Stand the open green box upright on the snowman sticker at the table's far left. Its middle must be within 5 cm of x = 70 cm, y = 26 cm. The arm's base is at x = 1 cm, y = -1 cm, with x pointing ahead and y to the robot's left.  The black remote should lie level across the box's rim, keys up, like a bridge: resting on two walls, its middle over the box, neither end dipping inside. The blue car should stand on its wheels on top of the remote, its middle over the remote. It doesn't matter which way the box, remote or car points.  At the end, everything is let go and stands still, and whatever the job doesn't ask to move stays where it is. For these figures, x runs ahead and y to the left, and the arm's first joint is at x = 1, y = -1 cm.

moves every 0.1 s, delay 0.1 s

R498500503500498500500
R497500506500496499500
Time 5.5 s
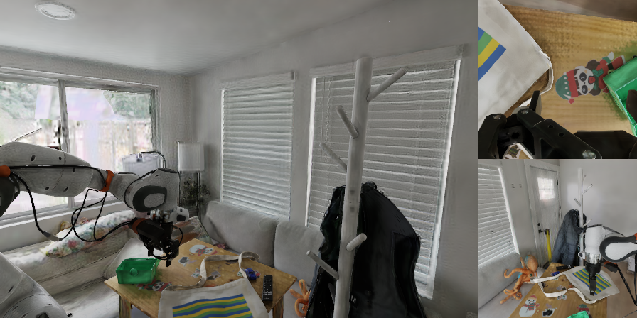C508 R430629471487599506413486547087e368538372

R492500516499491498485
R488500525499486497485
R484501538498480495470
R482502546498475493480
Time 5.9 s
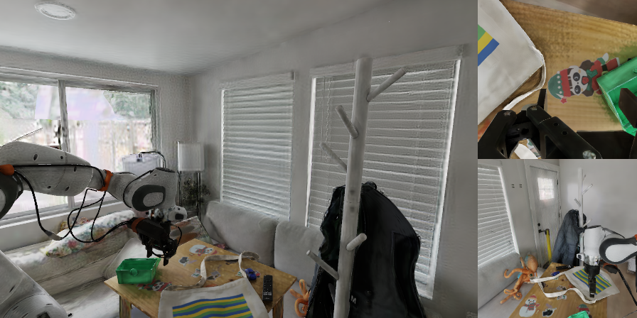C508 R426629476488599505409487538072e369537374

R483506549498474492471
R485509549498474492478
R488510544498476493487
R491510539499478494500
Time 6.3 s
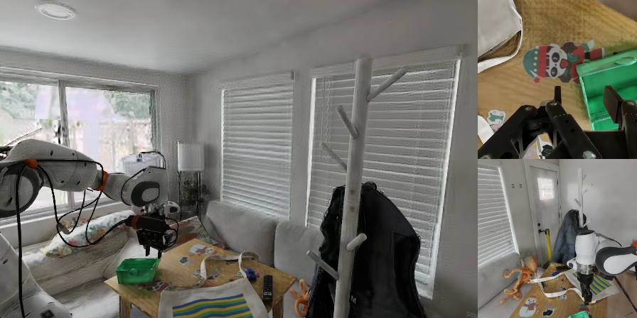C508 R419631489494600501401494515043e373536381

R494507533499482495500
R496505528500485495500
R499503521500489496500
R500501516500492497500
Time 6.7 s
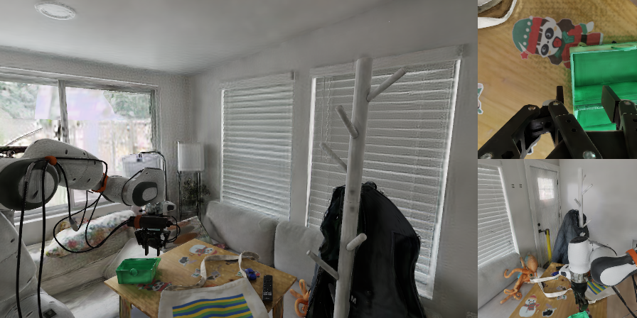C508 R416634496498600500400498500043e376535387

R502500510500494497500
R503498507500496498500
R504498505500497498500
R503498505500497498500
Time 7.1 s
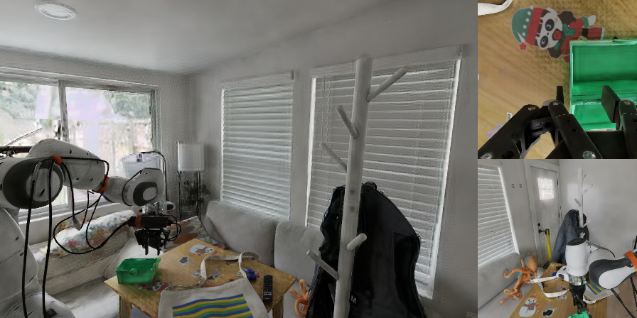C508 R415634498498600499400498497043e377535389

R503498504500498498500
R503498504500498498500
R502498504
R501499503
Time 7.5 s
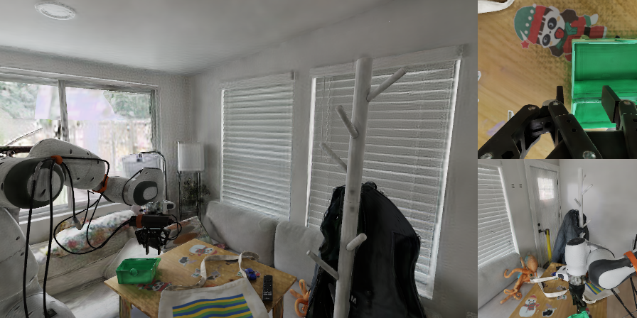C508 R416634499499600499400499496043e377535389

hold
hold
hold
hold
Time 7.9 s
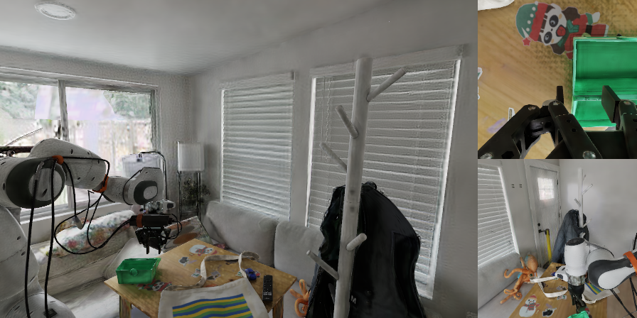C508 R416634499500600499400500495043e377535390

hold
R501506499
R502512498
R502525497
R502536495
R502540494
R501540493
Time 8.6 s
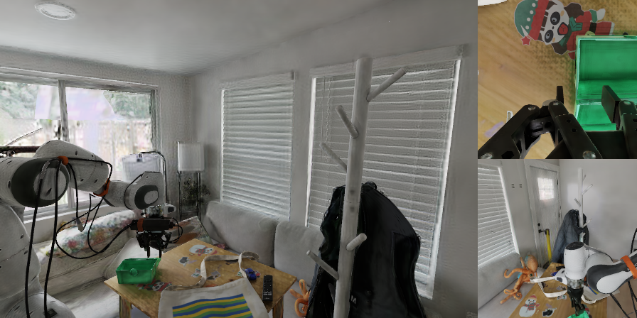C508 R417641500500600500400500495043e379535392

R501533494
R500527494
R500519495
R500513495
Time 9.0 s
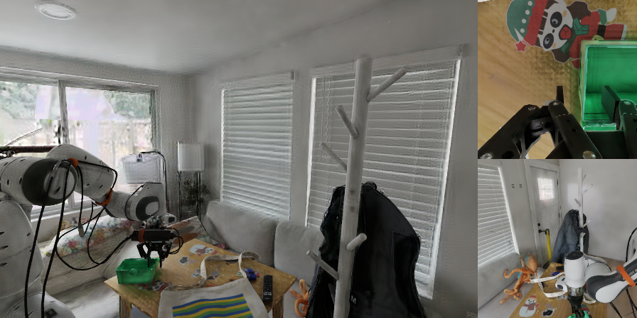C508 R417650500500600499400499495043e380536396

R500508495
R499505495
R499503494501501499460
R499503494501501499460
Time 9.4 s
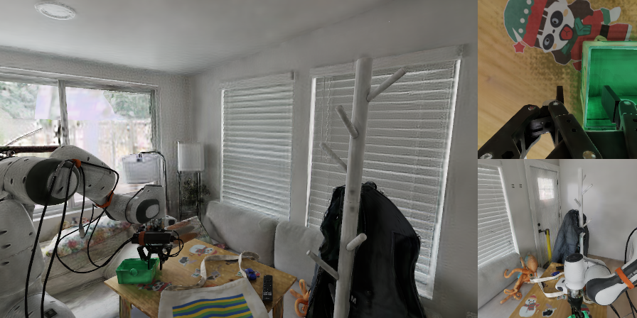C508 R417651500500600499400500495041e381536397

R499503494500502500460
R499502493500502500468
R500501494500502500478
R500500496501502500486
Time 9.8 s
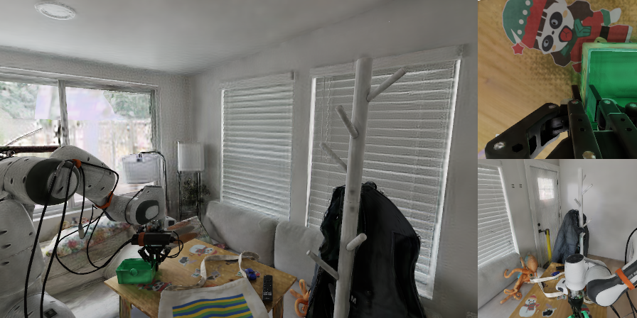C508 R417652499500600499400500495005e381536396

R500498496501502500495
R500500496500501500495
R500501497
R500503497
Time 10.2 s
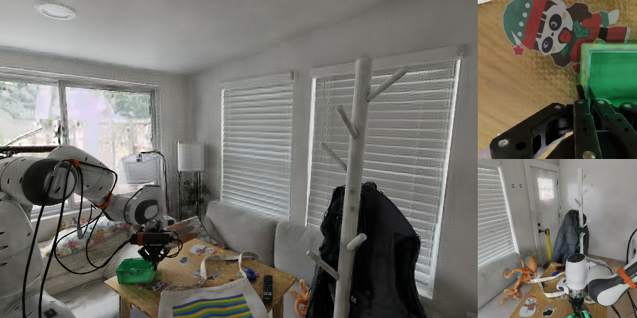C508 R417651499500600500400500496003e380536395

R500503498
R500503498
R500503498
R500503498
R500503499
R500503499
R500503499
R500495499
R500487499
R502472501
R505457504500501500497
R515451517500502500497
R525450529500504501497
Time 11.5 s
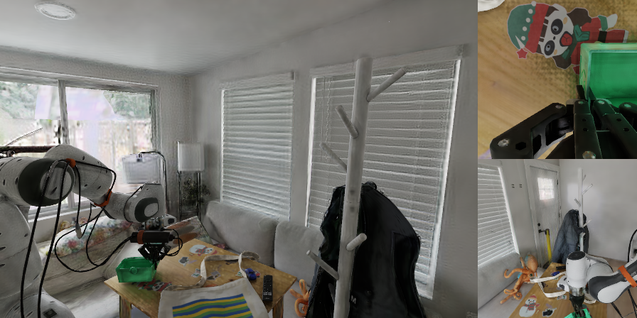C508 R418646498501600500400501497003e380536395

R541462547500506502497
R554476561499509502497
R567489575498511503497
R574497584497512503497
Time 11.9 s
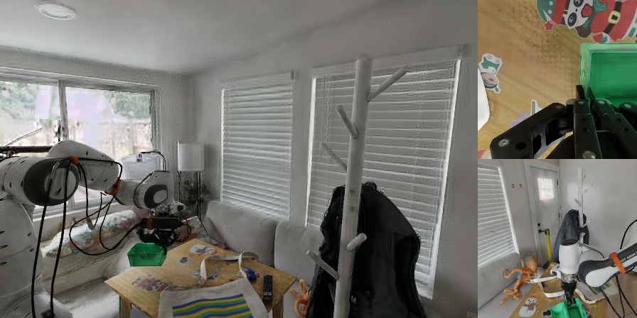C508 R430636510500600504400500505003e385537402

R576500587496512503497
R575501587496511503497
R569503581496510502497
R563504574497509502497
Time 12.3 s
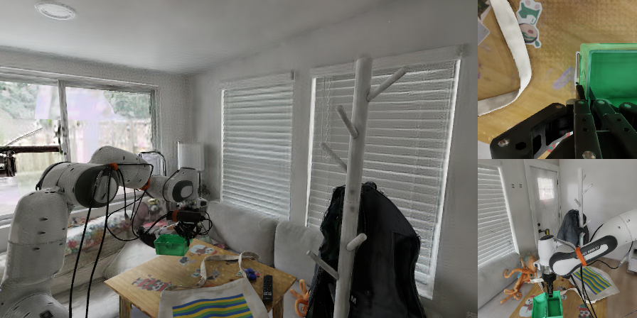C508 R450638531498600503401497516003e399546422

R553512564497508501497
R546519556497507501497
R536523545497506500497
R529524537497505500497
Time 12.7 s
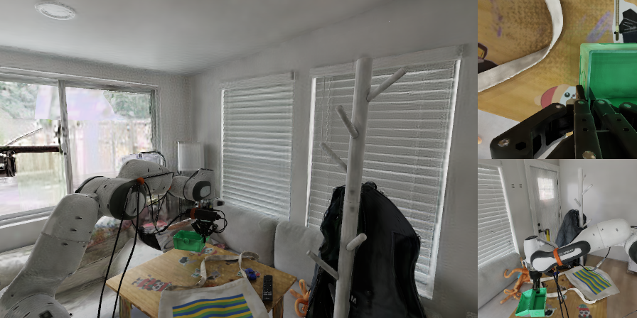C508 R462642544496600503403496523003e409557436

R519521526497503500497
R512516518498502499497
R507511512
R504507508
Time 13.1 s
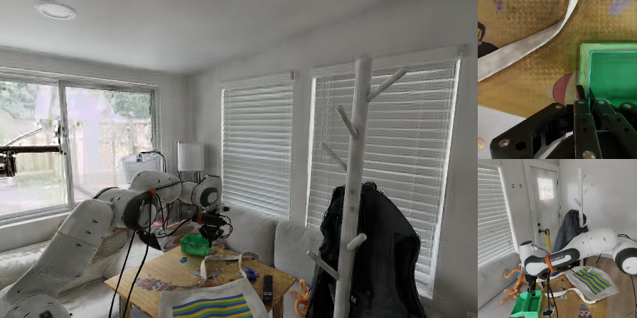C508 R468651550495600502404495526003e414567443

R504503507
R504501507
R504500507
R504500507
R504500507
R504500507
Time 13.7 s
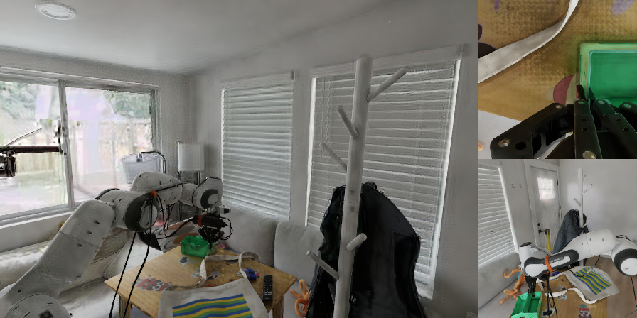C508 R468652550495600502404495526003e414568444

R503500507
R501500505
R500500503
hold
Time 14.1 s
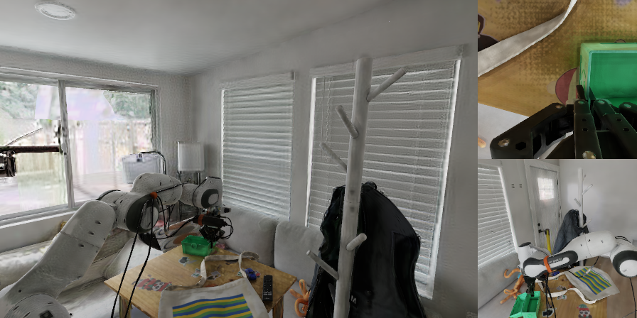C508 R469652552497600502404496526003e414570445

hold
R499501498
R499501497
R499501497
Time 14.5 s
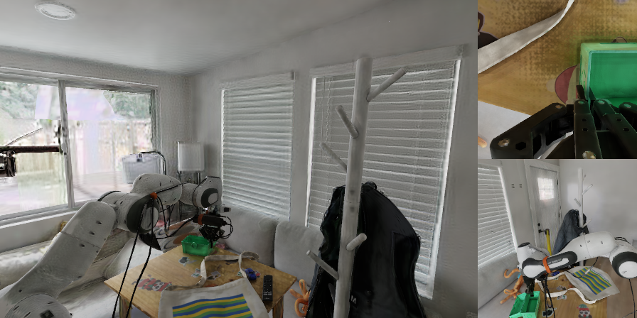C508 R469652553497600501404497526003e414570446

R499501497
R499501498
R499501498
R499501498
R499501498499499501537
R499500498499499501537
R500500499500499500535
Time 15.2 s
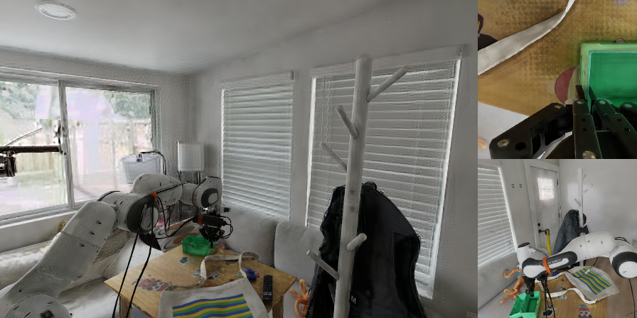C508 R468653552496600500404496526013e414570446

R501497501501500500526
R501487502501500500517
R501479502501500500508
R502462499
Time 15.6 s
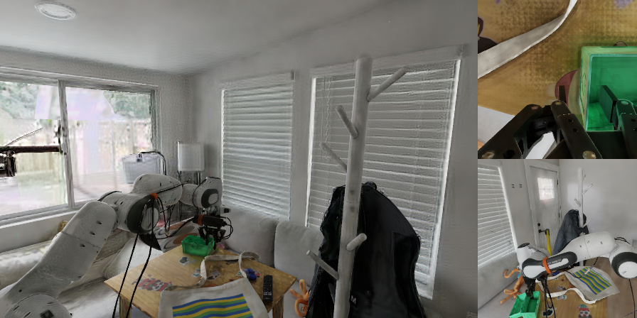C508 R469652552496600500404497526040e414570446

R503450497
R511449486501499500500
R519453476501498500500
R534468458500496500507
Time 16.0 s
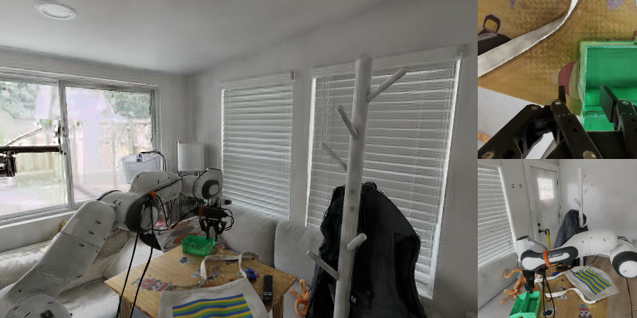C508 R471639550498600500404498527040e415569444

R545481444500495501507
R554491431500495501511
R557497423500494501505
R556498421501494501509
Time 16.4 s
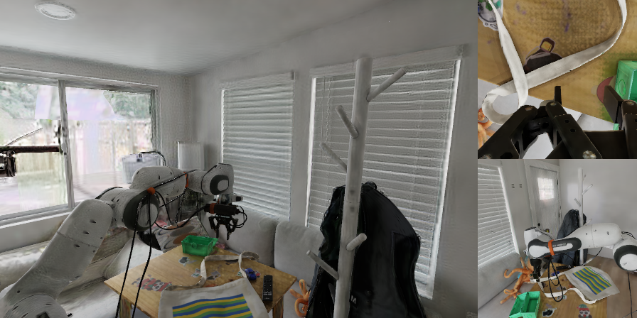C508 R489635533498600498403499524052e418564438

R555498422502493500500
R553500424503493500507
R551502427503493500500
R547507433503494500500
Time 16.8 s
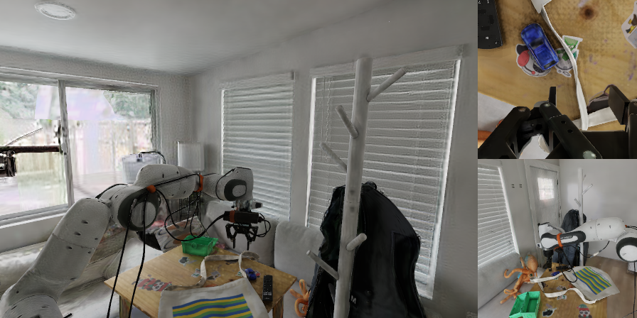C508 R510635509499600497402500519060e423561429

R543511439503494500500
R536513450504494500500
R531512458504495500500
R524510468504495500500
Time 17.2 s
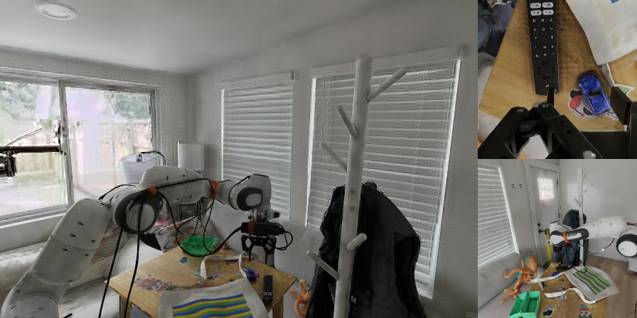C508 R523639492500600496401500516060e426560424

R520508476504496500500
R514507487505496500500
R510506494505497500500
R505504500505498500500
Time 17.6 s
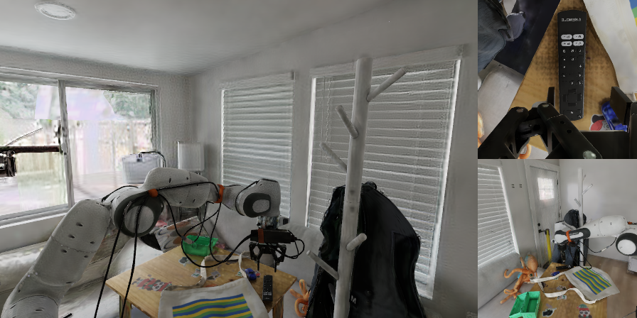C508 R530641482500600496401501513060e429560421

R501503504505498500500
R500502506505498501500
R499501506505498501500
R499501506505499501500
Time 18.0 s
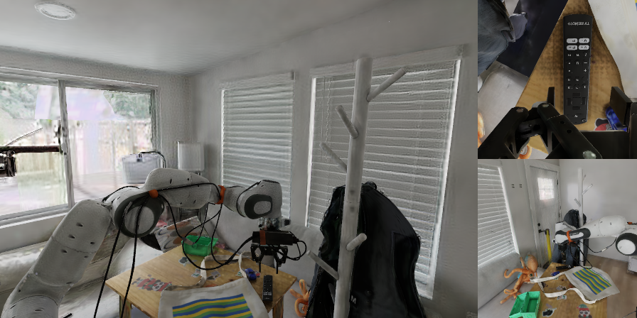C508 R531641481500600496401501513060e429560421

R499501506505499501500
R500501504504499500500
R500501502
hold
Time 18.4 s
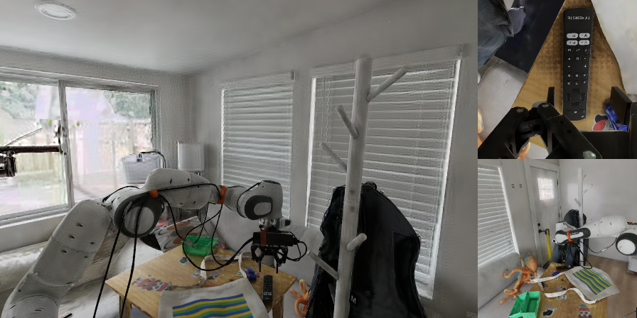C508 R532642482500600499401500512060e429560420

R497499501
R497498501
R497498500
R497497500
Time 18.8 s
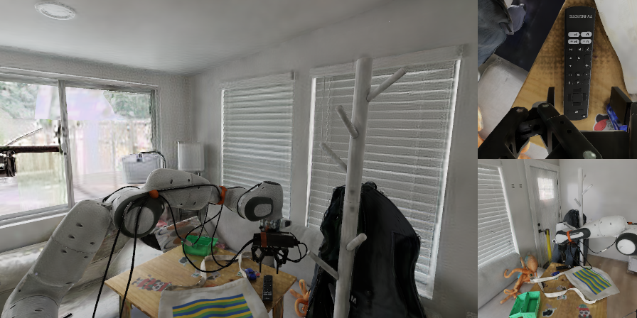C508 R531642483500600500401500511060e429560420

R498498499
R498498499
hold
hold
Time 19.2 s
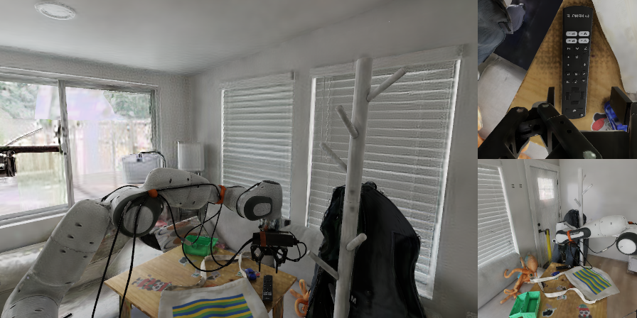C508 R531642483500600500401500511060e429559420

hold
hold
hold
R501506499
R501511497
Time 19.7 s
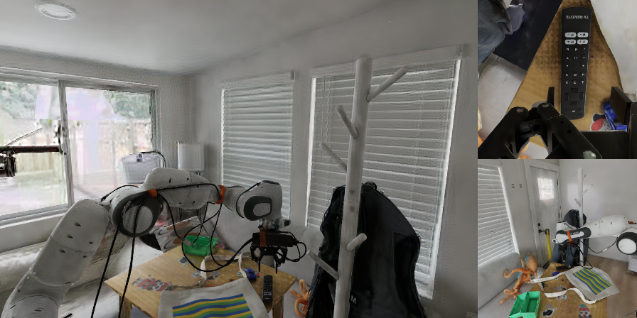C508 R531642482500600500401500511060e429559420

R500523494
R500533492
R500536493
R500536494
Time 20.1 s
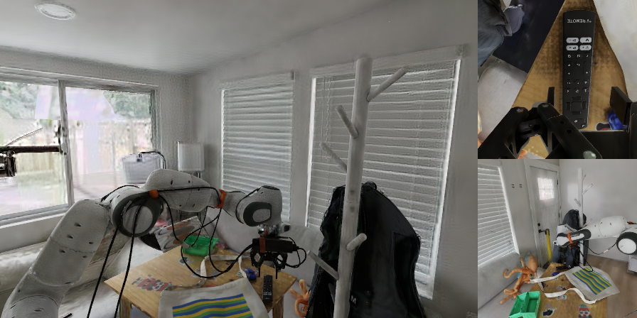C508 R530649481500600500401500512060e429559419

R501530497
R502526500
R504519501
R505514502
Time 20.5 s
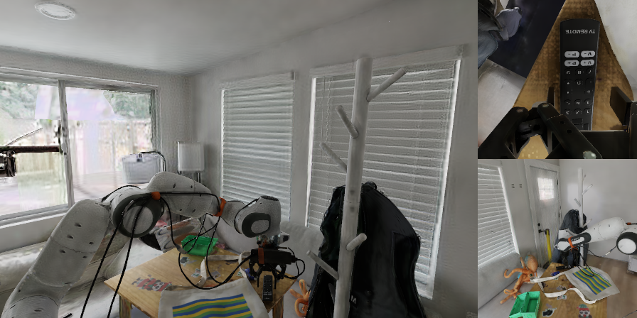C508 R529657479500600500401500512060e429559419

R505509502
R505506503
R505505503500499500460
R505505503500499500460
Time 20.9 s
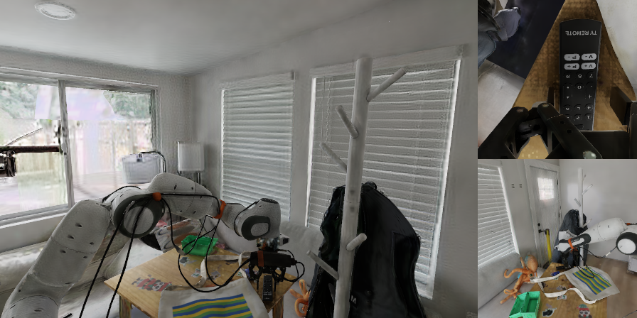C508 R529658479500600500401500512058e429560420

R506503502500500500460
R506502502500500500460
R505502502500500500461
R505502502500500500462
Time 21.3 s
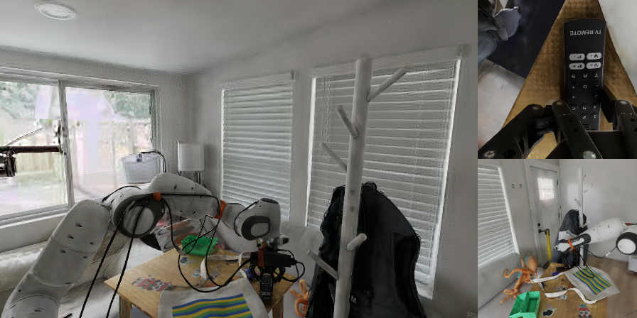C508 R530658479500600500401500512038e429560420

R505502502500500500462
R505502502
R505502502
R505502502
R505502502
R504502502
R503502502
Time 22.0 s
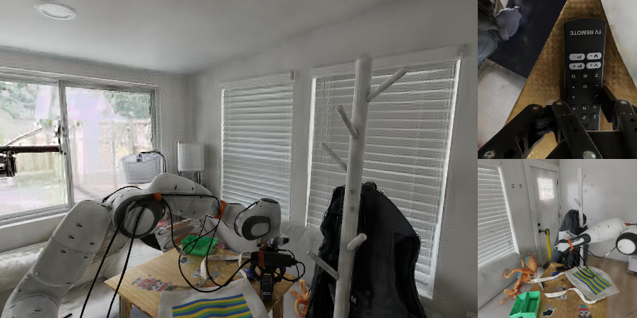C508 R530658480500600500401500512038e430560420

R501502501
hold
R499502499
R498502499
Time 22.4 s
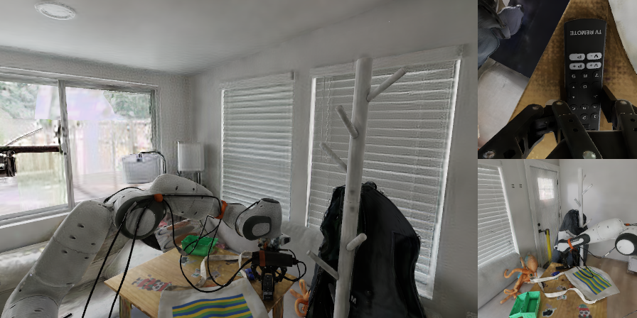C508 R531658480501600501401501512038e430561420

R498502499
R498502499
R498502499
R498502499
R498502499
R498502499
R498491499
R498481499
R496459501
R496437504
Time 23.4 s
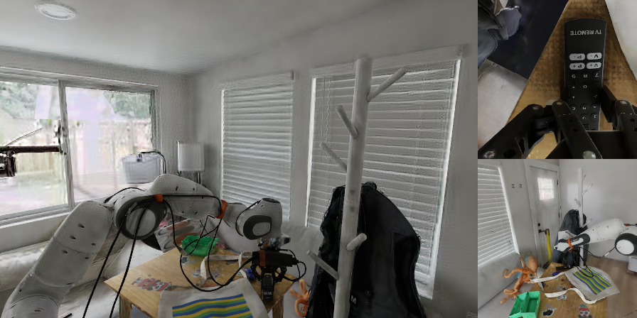C508 R530657480499600500401499512038e430561420

R487427514
R476426523500501498490
R459440537500502498490
R446456547500504498490
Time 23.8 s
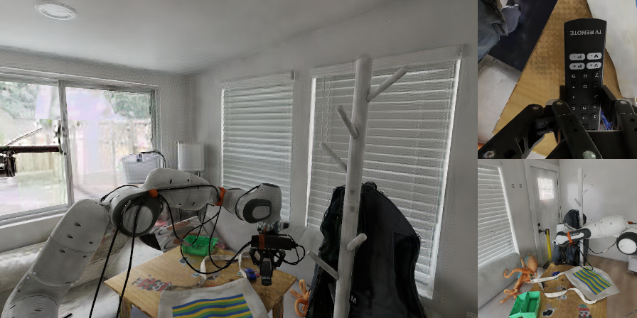C508 R526640485498600500401498511038e427558421

R437471554500506498490
R431481556499506498490
R429487554499507498490
R428488551499507498490
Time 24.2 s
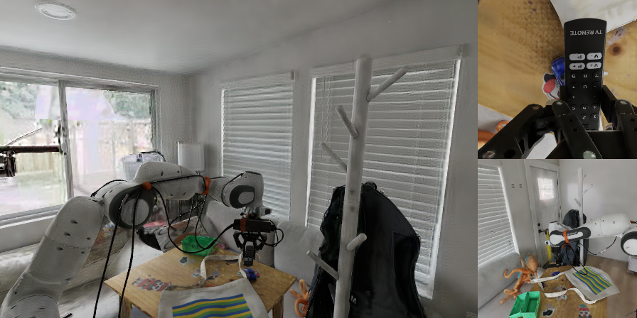C508 R508636505497600501401497513037e420556425

R430487549499507497490
R432485548499507496490
R433485548499506495490
R435485549499506495490
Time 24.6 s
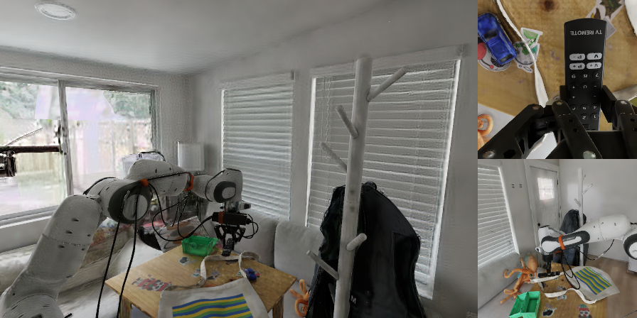C508 R486637524495600501402495517037e414555429

R438485548498506495490
R443485547499506495490
R452488544499506494490
R460491542499506495490
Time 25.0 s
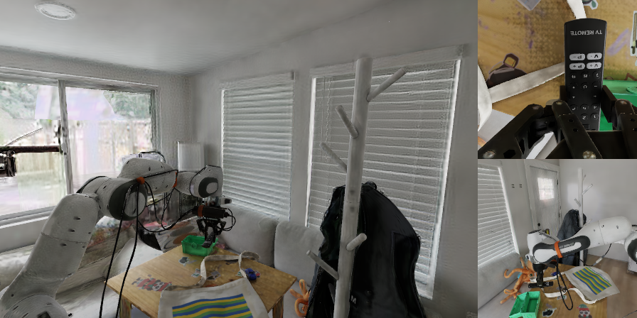C508 R465636539495600501402495520037e409556434

R469498536499506495490
R475503532499505495490
R484505525499505495490
R489505520499504495490
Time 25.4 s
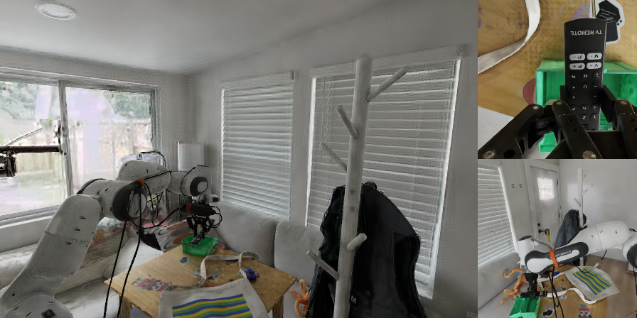C508 R453640549495600500403495523037e407559439

R496502514500504495490
R501500510500503495490
R505497507501503494490
R505498504501503494490
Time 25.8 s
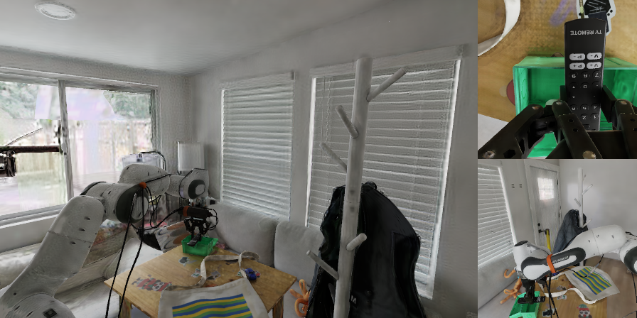C508 R451643552495600499403495524037e407562442

R504499504501503494490
R504499504501503494490
R504499503500502495490
R504499503500502495490
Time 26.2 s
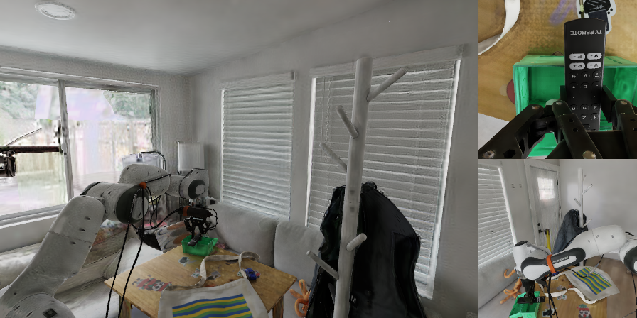C508 R451643552495600499403496524037e406562442

R504499503500502495490
R504499503500502495490
R504499503501502495490
R503499502501502497490
R502499500
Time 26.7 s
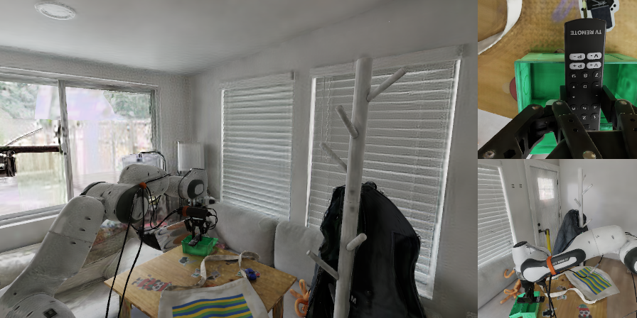C508 R452643553499600499403499526037e406562443

R500499498
R500499498
R500499498
R500499498
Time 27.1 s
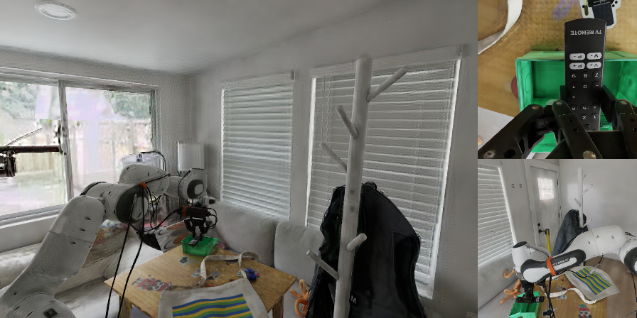C508 R452643553500600500404500526037e406562443

R499499498
R499499497
R499498497
R499498497
R499499497
R499499497
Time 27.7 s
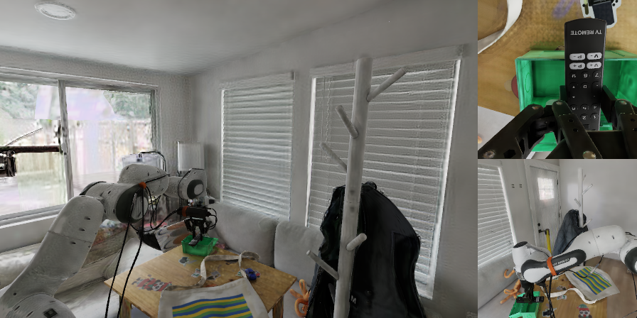C508 R452643553500600500404500526037e406562442

R499499497
R499499498
R500499498
hold
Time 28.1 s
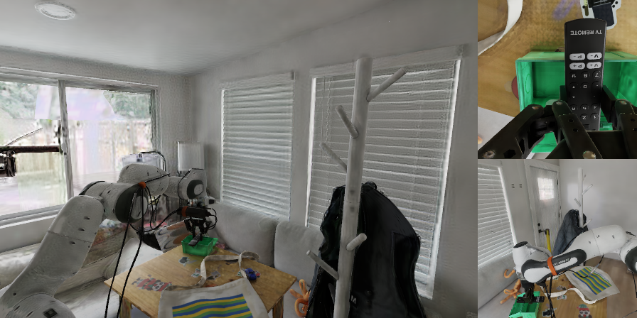C508 R452643553500600500404500526037e406561442

hold
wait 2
R499498500499499500520
R499498500499499500520
R499498500499499500520
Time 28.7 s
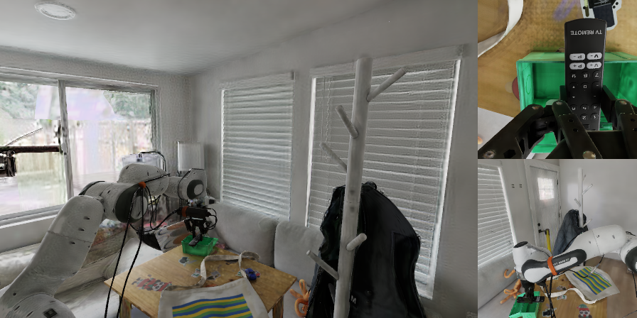C508 R452643553500600500404500527040e406561442

R500497501500499500514
R500491502500499500506
R500485502
R506474497500498500500
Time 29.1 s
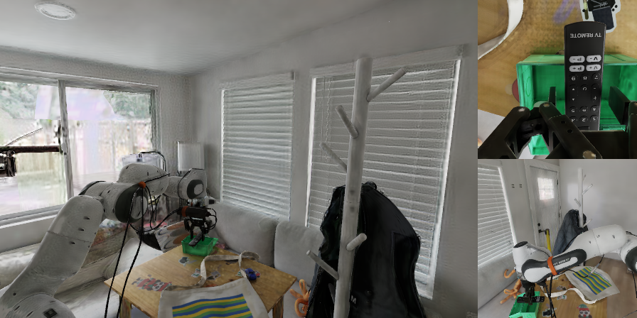C508 R452642552500600499404500527057e406561441

R512465493501497500500
R527467482501494500500
R538473471501491500500
R553485458500488500500
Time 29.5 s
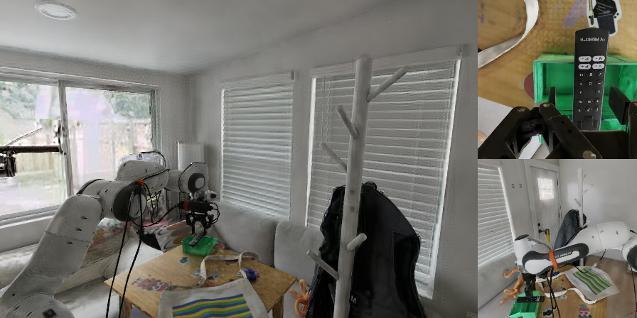C508 R458633547500600499403500522057e407559438

R562494448500486500500
R567500440500484501500
R568502437501483501500
R567505438501483501500
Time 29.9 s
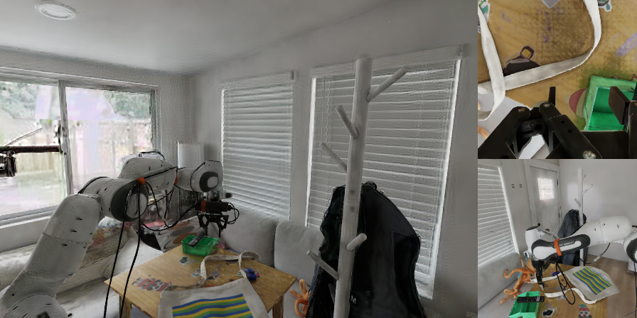C508 R479631530500600498400500508057e412556432

R565508441502483500500
R559516449503484500500
R555522454504485500500
R547525462504486500500
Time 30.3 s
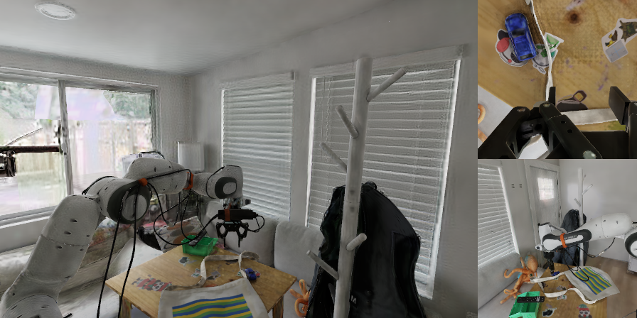C508 R499635511500600497400500492057e417555426

R542524468504488500500
R534521478503490500500
R530518485503492500500
R523514494504494500500
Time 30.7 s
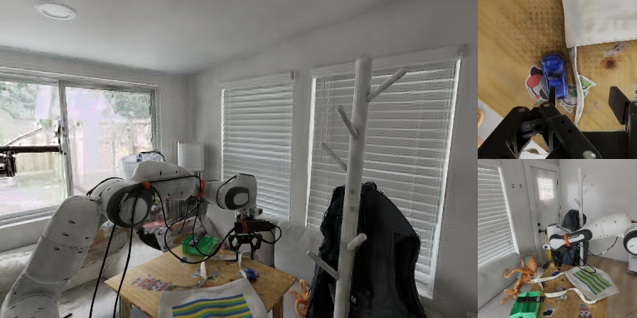C508 R509640500500600496402499482057e420555422

R518511500504496500500
R512508505504497500500
R509506508504498499500
R507504510504499499500
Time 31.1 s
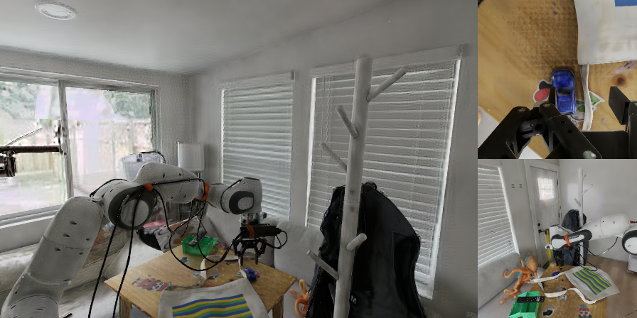C508 R513642496499600497402499478057e422556422

R507504510503499499500
R506504510503500500500
R506504510503500500500
R506504509
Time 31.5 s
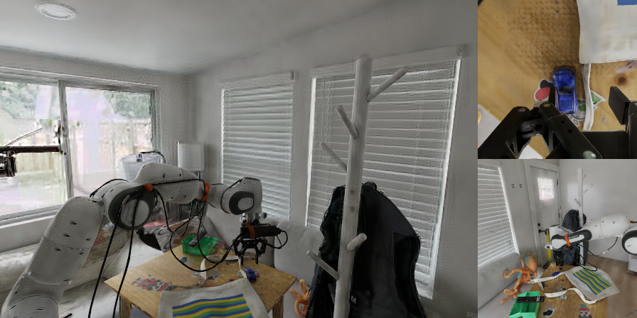C508 R513642497499600498402499478057e423556422

R506503506
R504501505
R503499504
R501498503
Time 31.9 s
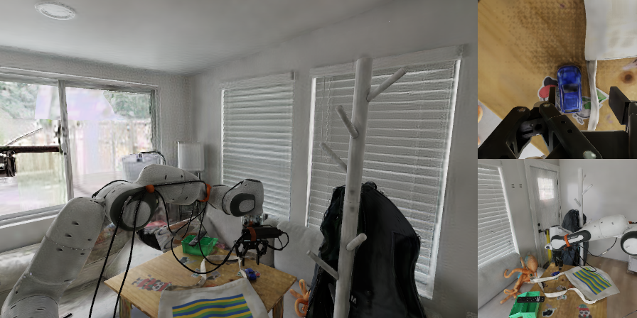C508 R515644498499600500402499478057e423557422

R500498501
hold
R499500498
R498500498
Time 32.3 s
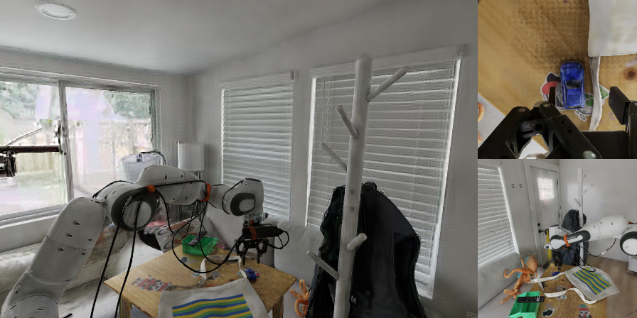C508 R515643499500600500402500478057e423557423

R498500498
R498500498
R498500498
R498500499
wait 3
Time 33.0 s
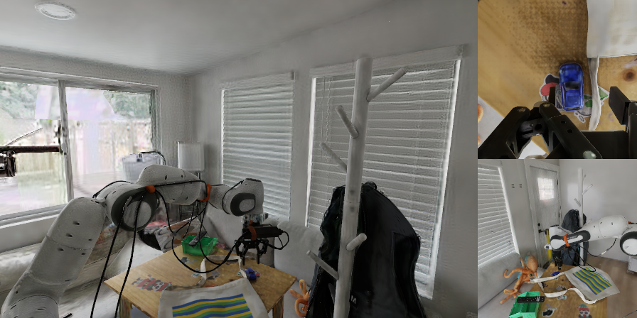C508 R515643499499600499402499478057e423557423

hold
R500499502500499500485
R500499504500497500485
R501499508500495500487
R502500512500492500500
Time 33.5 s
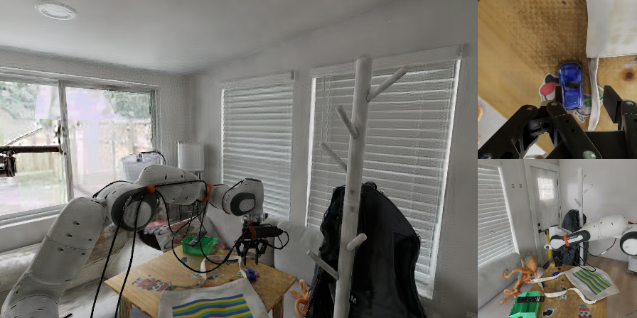C508 R515643499499600499403499476042e424557423

R503506513500492500500
R503512513500493500500
R503522509500495500500
R504530507500496499500
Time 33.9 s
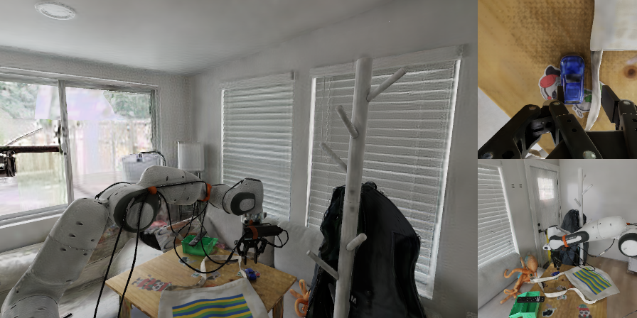C508 R514645502499600499404498470042e425559425

R505532505
R505532504
R503528503
R502523502
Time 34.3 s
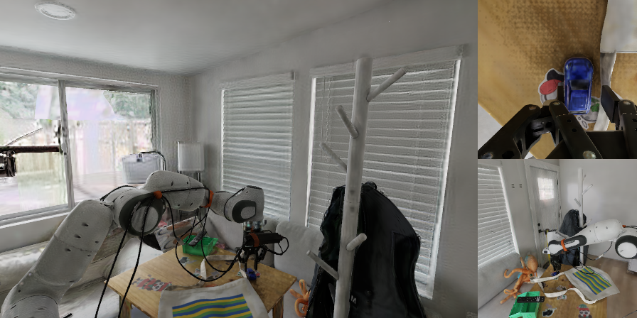C508 R516653503499600499405499469042e427562427

R499518499
R499515499
R499509499
R500506500
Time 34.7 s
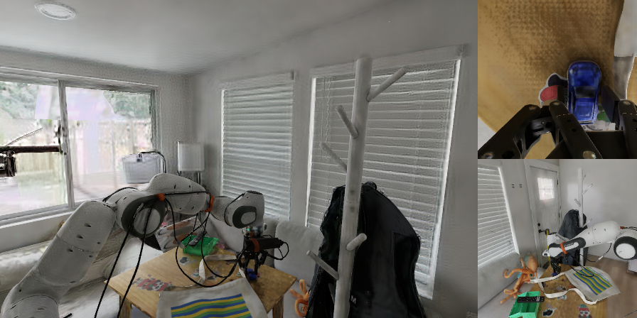C508 R515657503498600499405498469042e427563427

R500504500501499498460
R500504500501499498460
R500504500501499498460
R500504500501499498469
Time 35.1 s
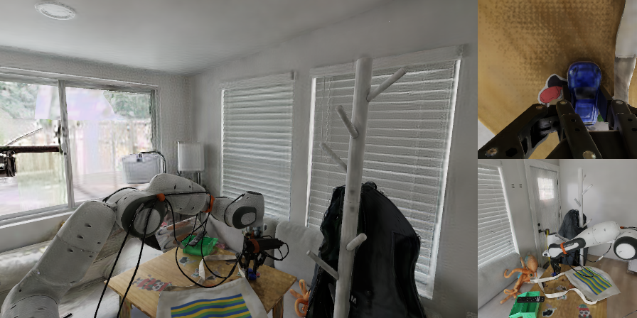C508 R516658503499600499405498469031e427563427

R499504499501499498469
R499504497500499499469
R499504496
R499504495
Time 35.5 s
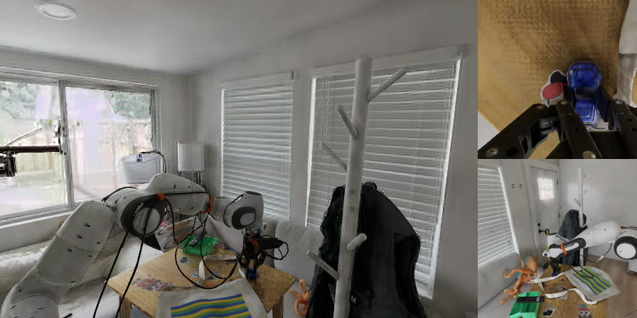C508 R516658504500600501405500469031e427563427

R499504495
R499504496
R499504496
R499504496
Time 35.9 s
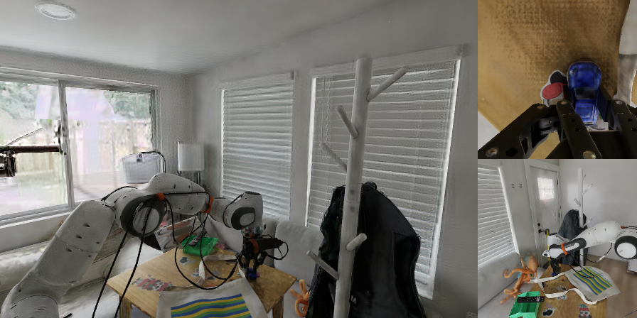C508 R516658504501600501405501468031e426562426

R499504496
R499504496
R499504496
R499493496
R499482496
R496458498
R494435500499501501490
R484423509499504501490
R476421518499507500490
R461437532499512500490
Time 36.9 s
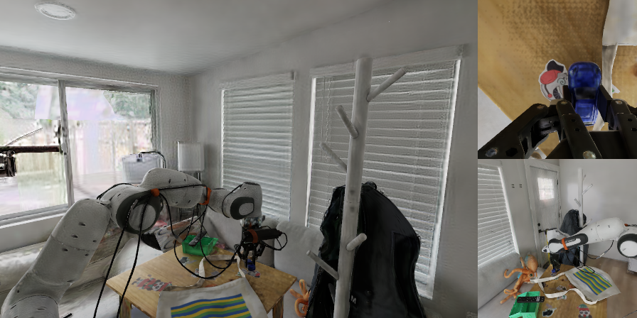C508 R513645505500600501405500469031e424559425

R449453542499516500490
R439471551498519501490
R434482554498520501490
R433487554498521501490
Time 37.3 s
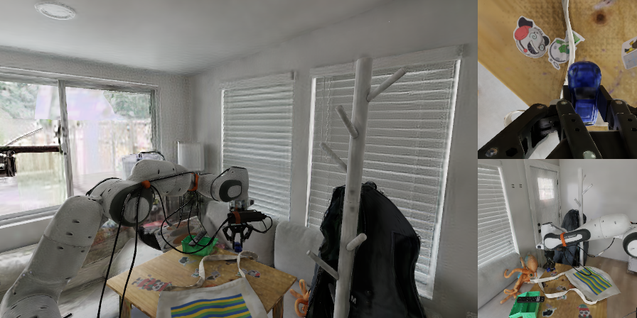C508 R496634520500600502401500483031e417556427

R433488553498522500490
R436488550498522500490
R438488549498522500490
R445490545498520500490
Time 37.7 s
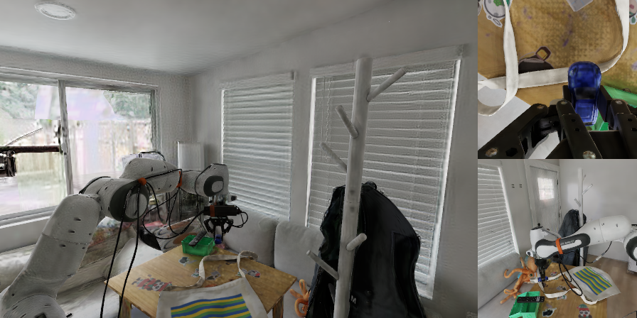C508 R476634534499600502400499500031e412556432

R451492543498519500490
R461497539498517499490
R468501535497515499490
R476502529497513499490
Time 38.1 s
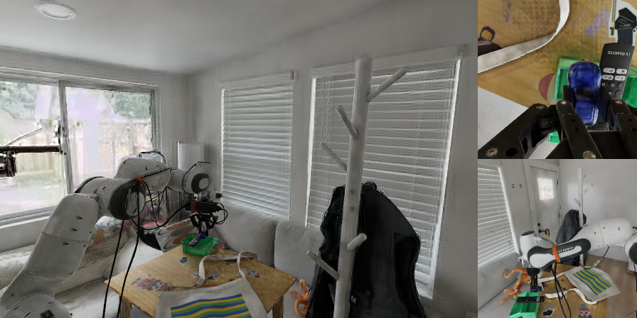C508 R458634547499600502401499517031e407557437

R482502525498511500490
R490500519498508500490
R496497514498506500490
R500495510498505499490
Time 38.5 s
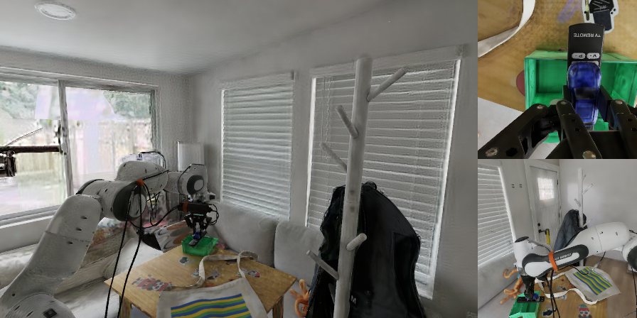C508 R452638552499600501403499523031e405560440

R501493507499504499490
R501491506499504499490
R501490506499503499490
R501490506499503499490
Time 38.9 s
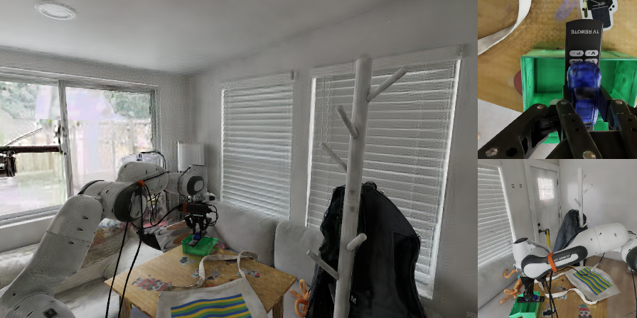C508 R452639552499600501403499524031e406561441

R501490506499503499490
R502491505499503499490
R503491505
R504492505
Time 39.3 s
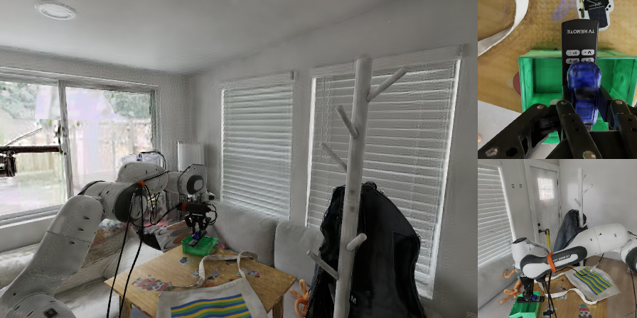C508 R452638553499600500403499526031e406561442

R504494503
R503497502
hold
hold
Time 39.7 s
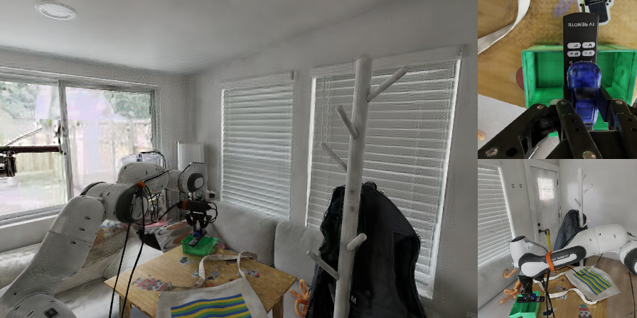C508 R453636554500600500404500527031e406562443

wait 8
R499501499
R499503499500499500490
R499506499500498500490
R499509499
R499510499500497500490
R500510500500496500490
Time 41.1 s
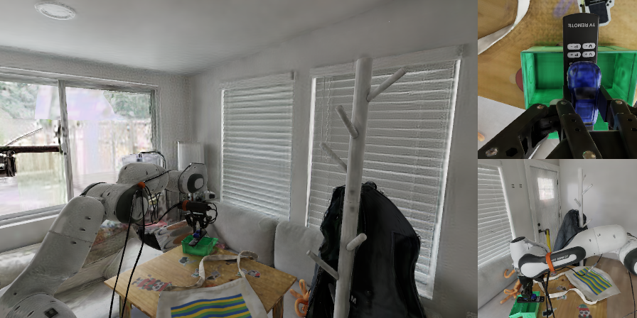C508 R452637554500600499404500527031e406563443

R501508501501496500490
R501506502501497500490
R502504502
R502503502
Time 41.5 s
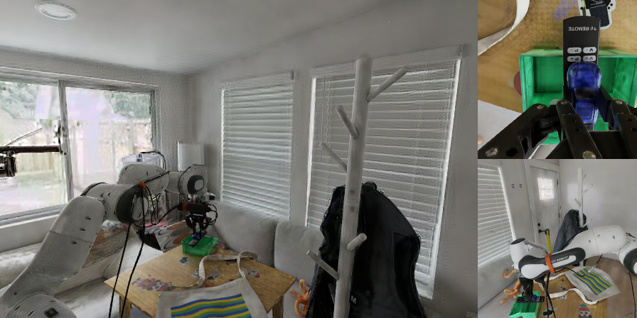C508 R452639553499600498403500526031e406563443

R502503502
R502503502
R502503502
R501502501
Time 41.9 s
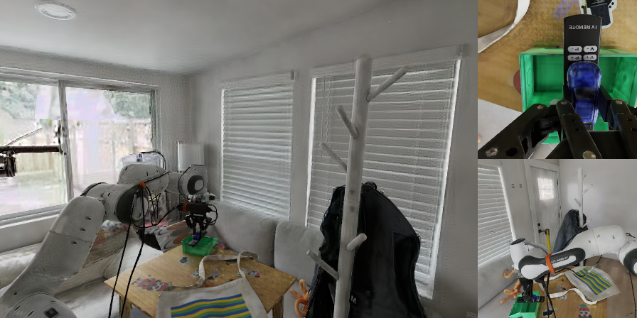C508 R452639554500600499403500524031e406563444

hold
hold
hold
hold
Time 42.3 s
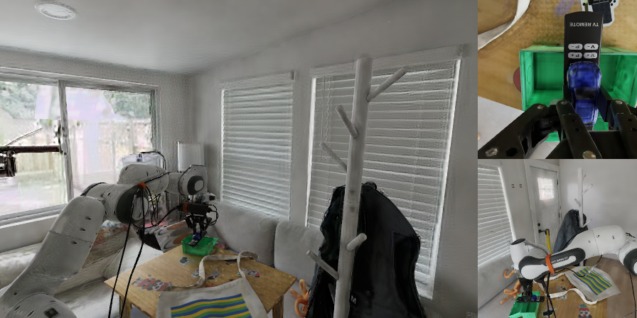C508 R453639554500600500403500524031e406563443

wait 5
R500501499500500500525
R499501499500500500525
R499500499500500500525
R499498500500500500518
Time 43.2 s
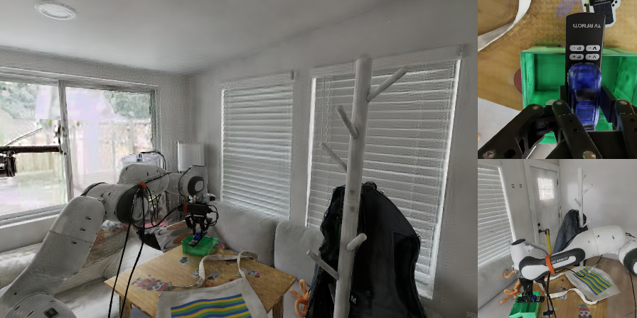C508 R453641553500600499403500524046e406563443

R498485502501500500514
R498474503501500500505
R499458502501500500510
R499446501500500500506
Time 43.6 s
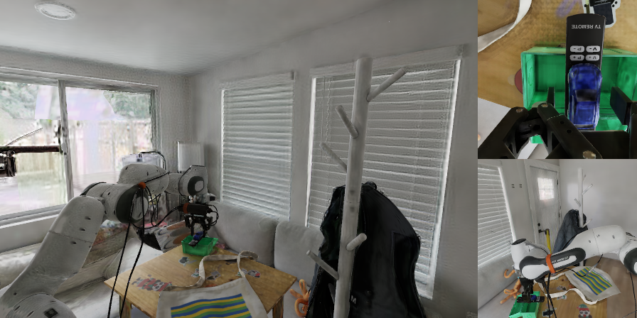C508 R453638554500600500403500524060e406562443

R499450500499500500505
R498459501
R498476501
R498488502
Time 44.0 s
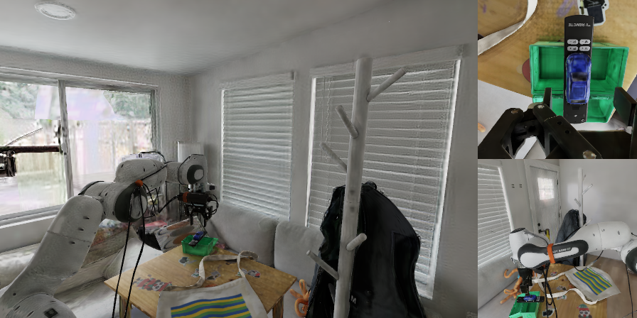C508 R453624553500600501403500524066e405561442

R499495502
R499497502
R499497502
R499497503
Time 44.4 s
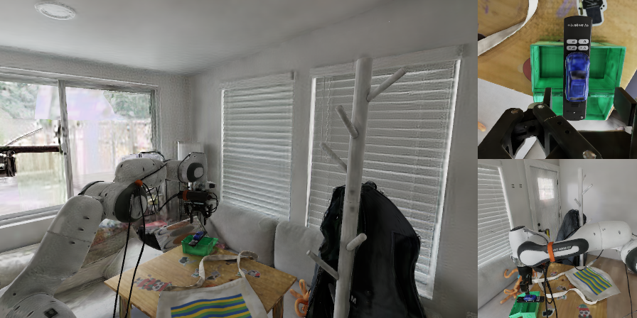C508 R453624553500600500403500524066e405561442

R500497504
R500497505
R500498504
R500499503
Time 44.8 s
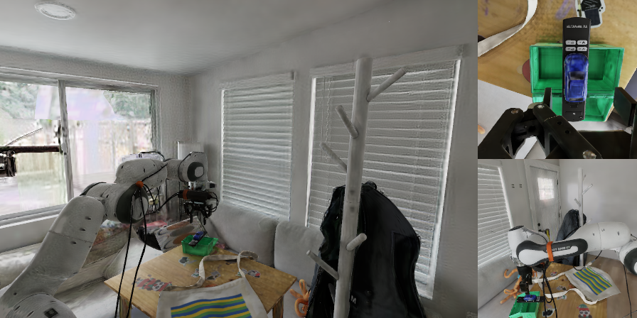C508 R452624553500600499403500524066e406563443

hold
hold
hold
R501499498
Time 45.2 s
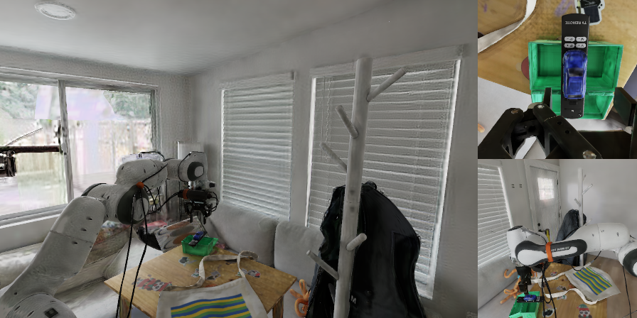C508 R453623554500600499403500524066e406563444

hold
hold
hold
hold
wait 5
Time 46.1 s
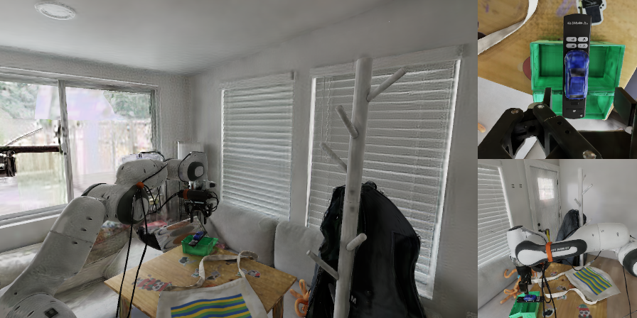C508 R453623554500600499403500524066e406563444

hold
hold
hold
hold
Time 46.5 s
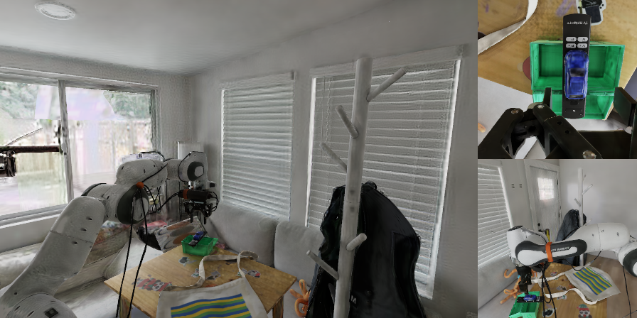C508 R453623554500600499403500524066e406563444

hold
hold
hold
hold
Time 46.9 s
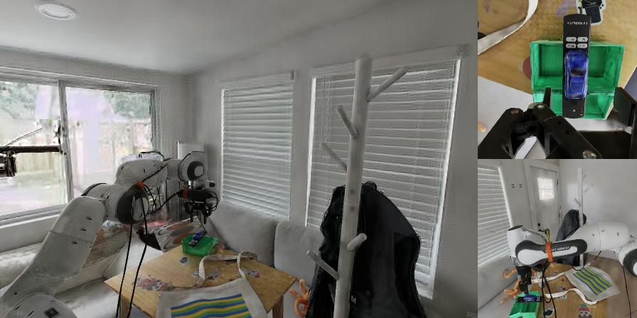C508 R453623554500600499403500524066e406563444

done
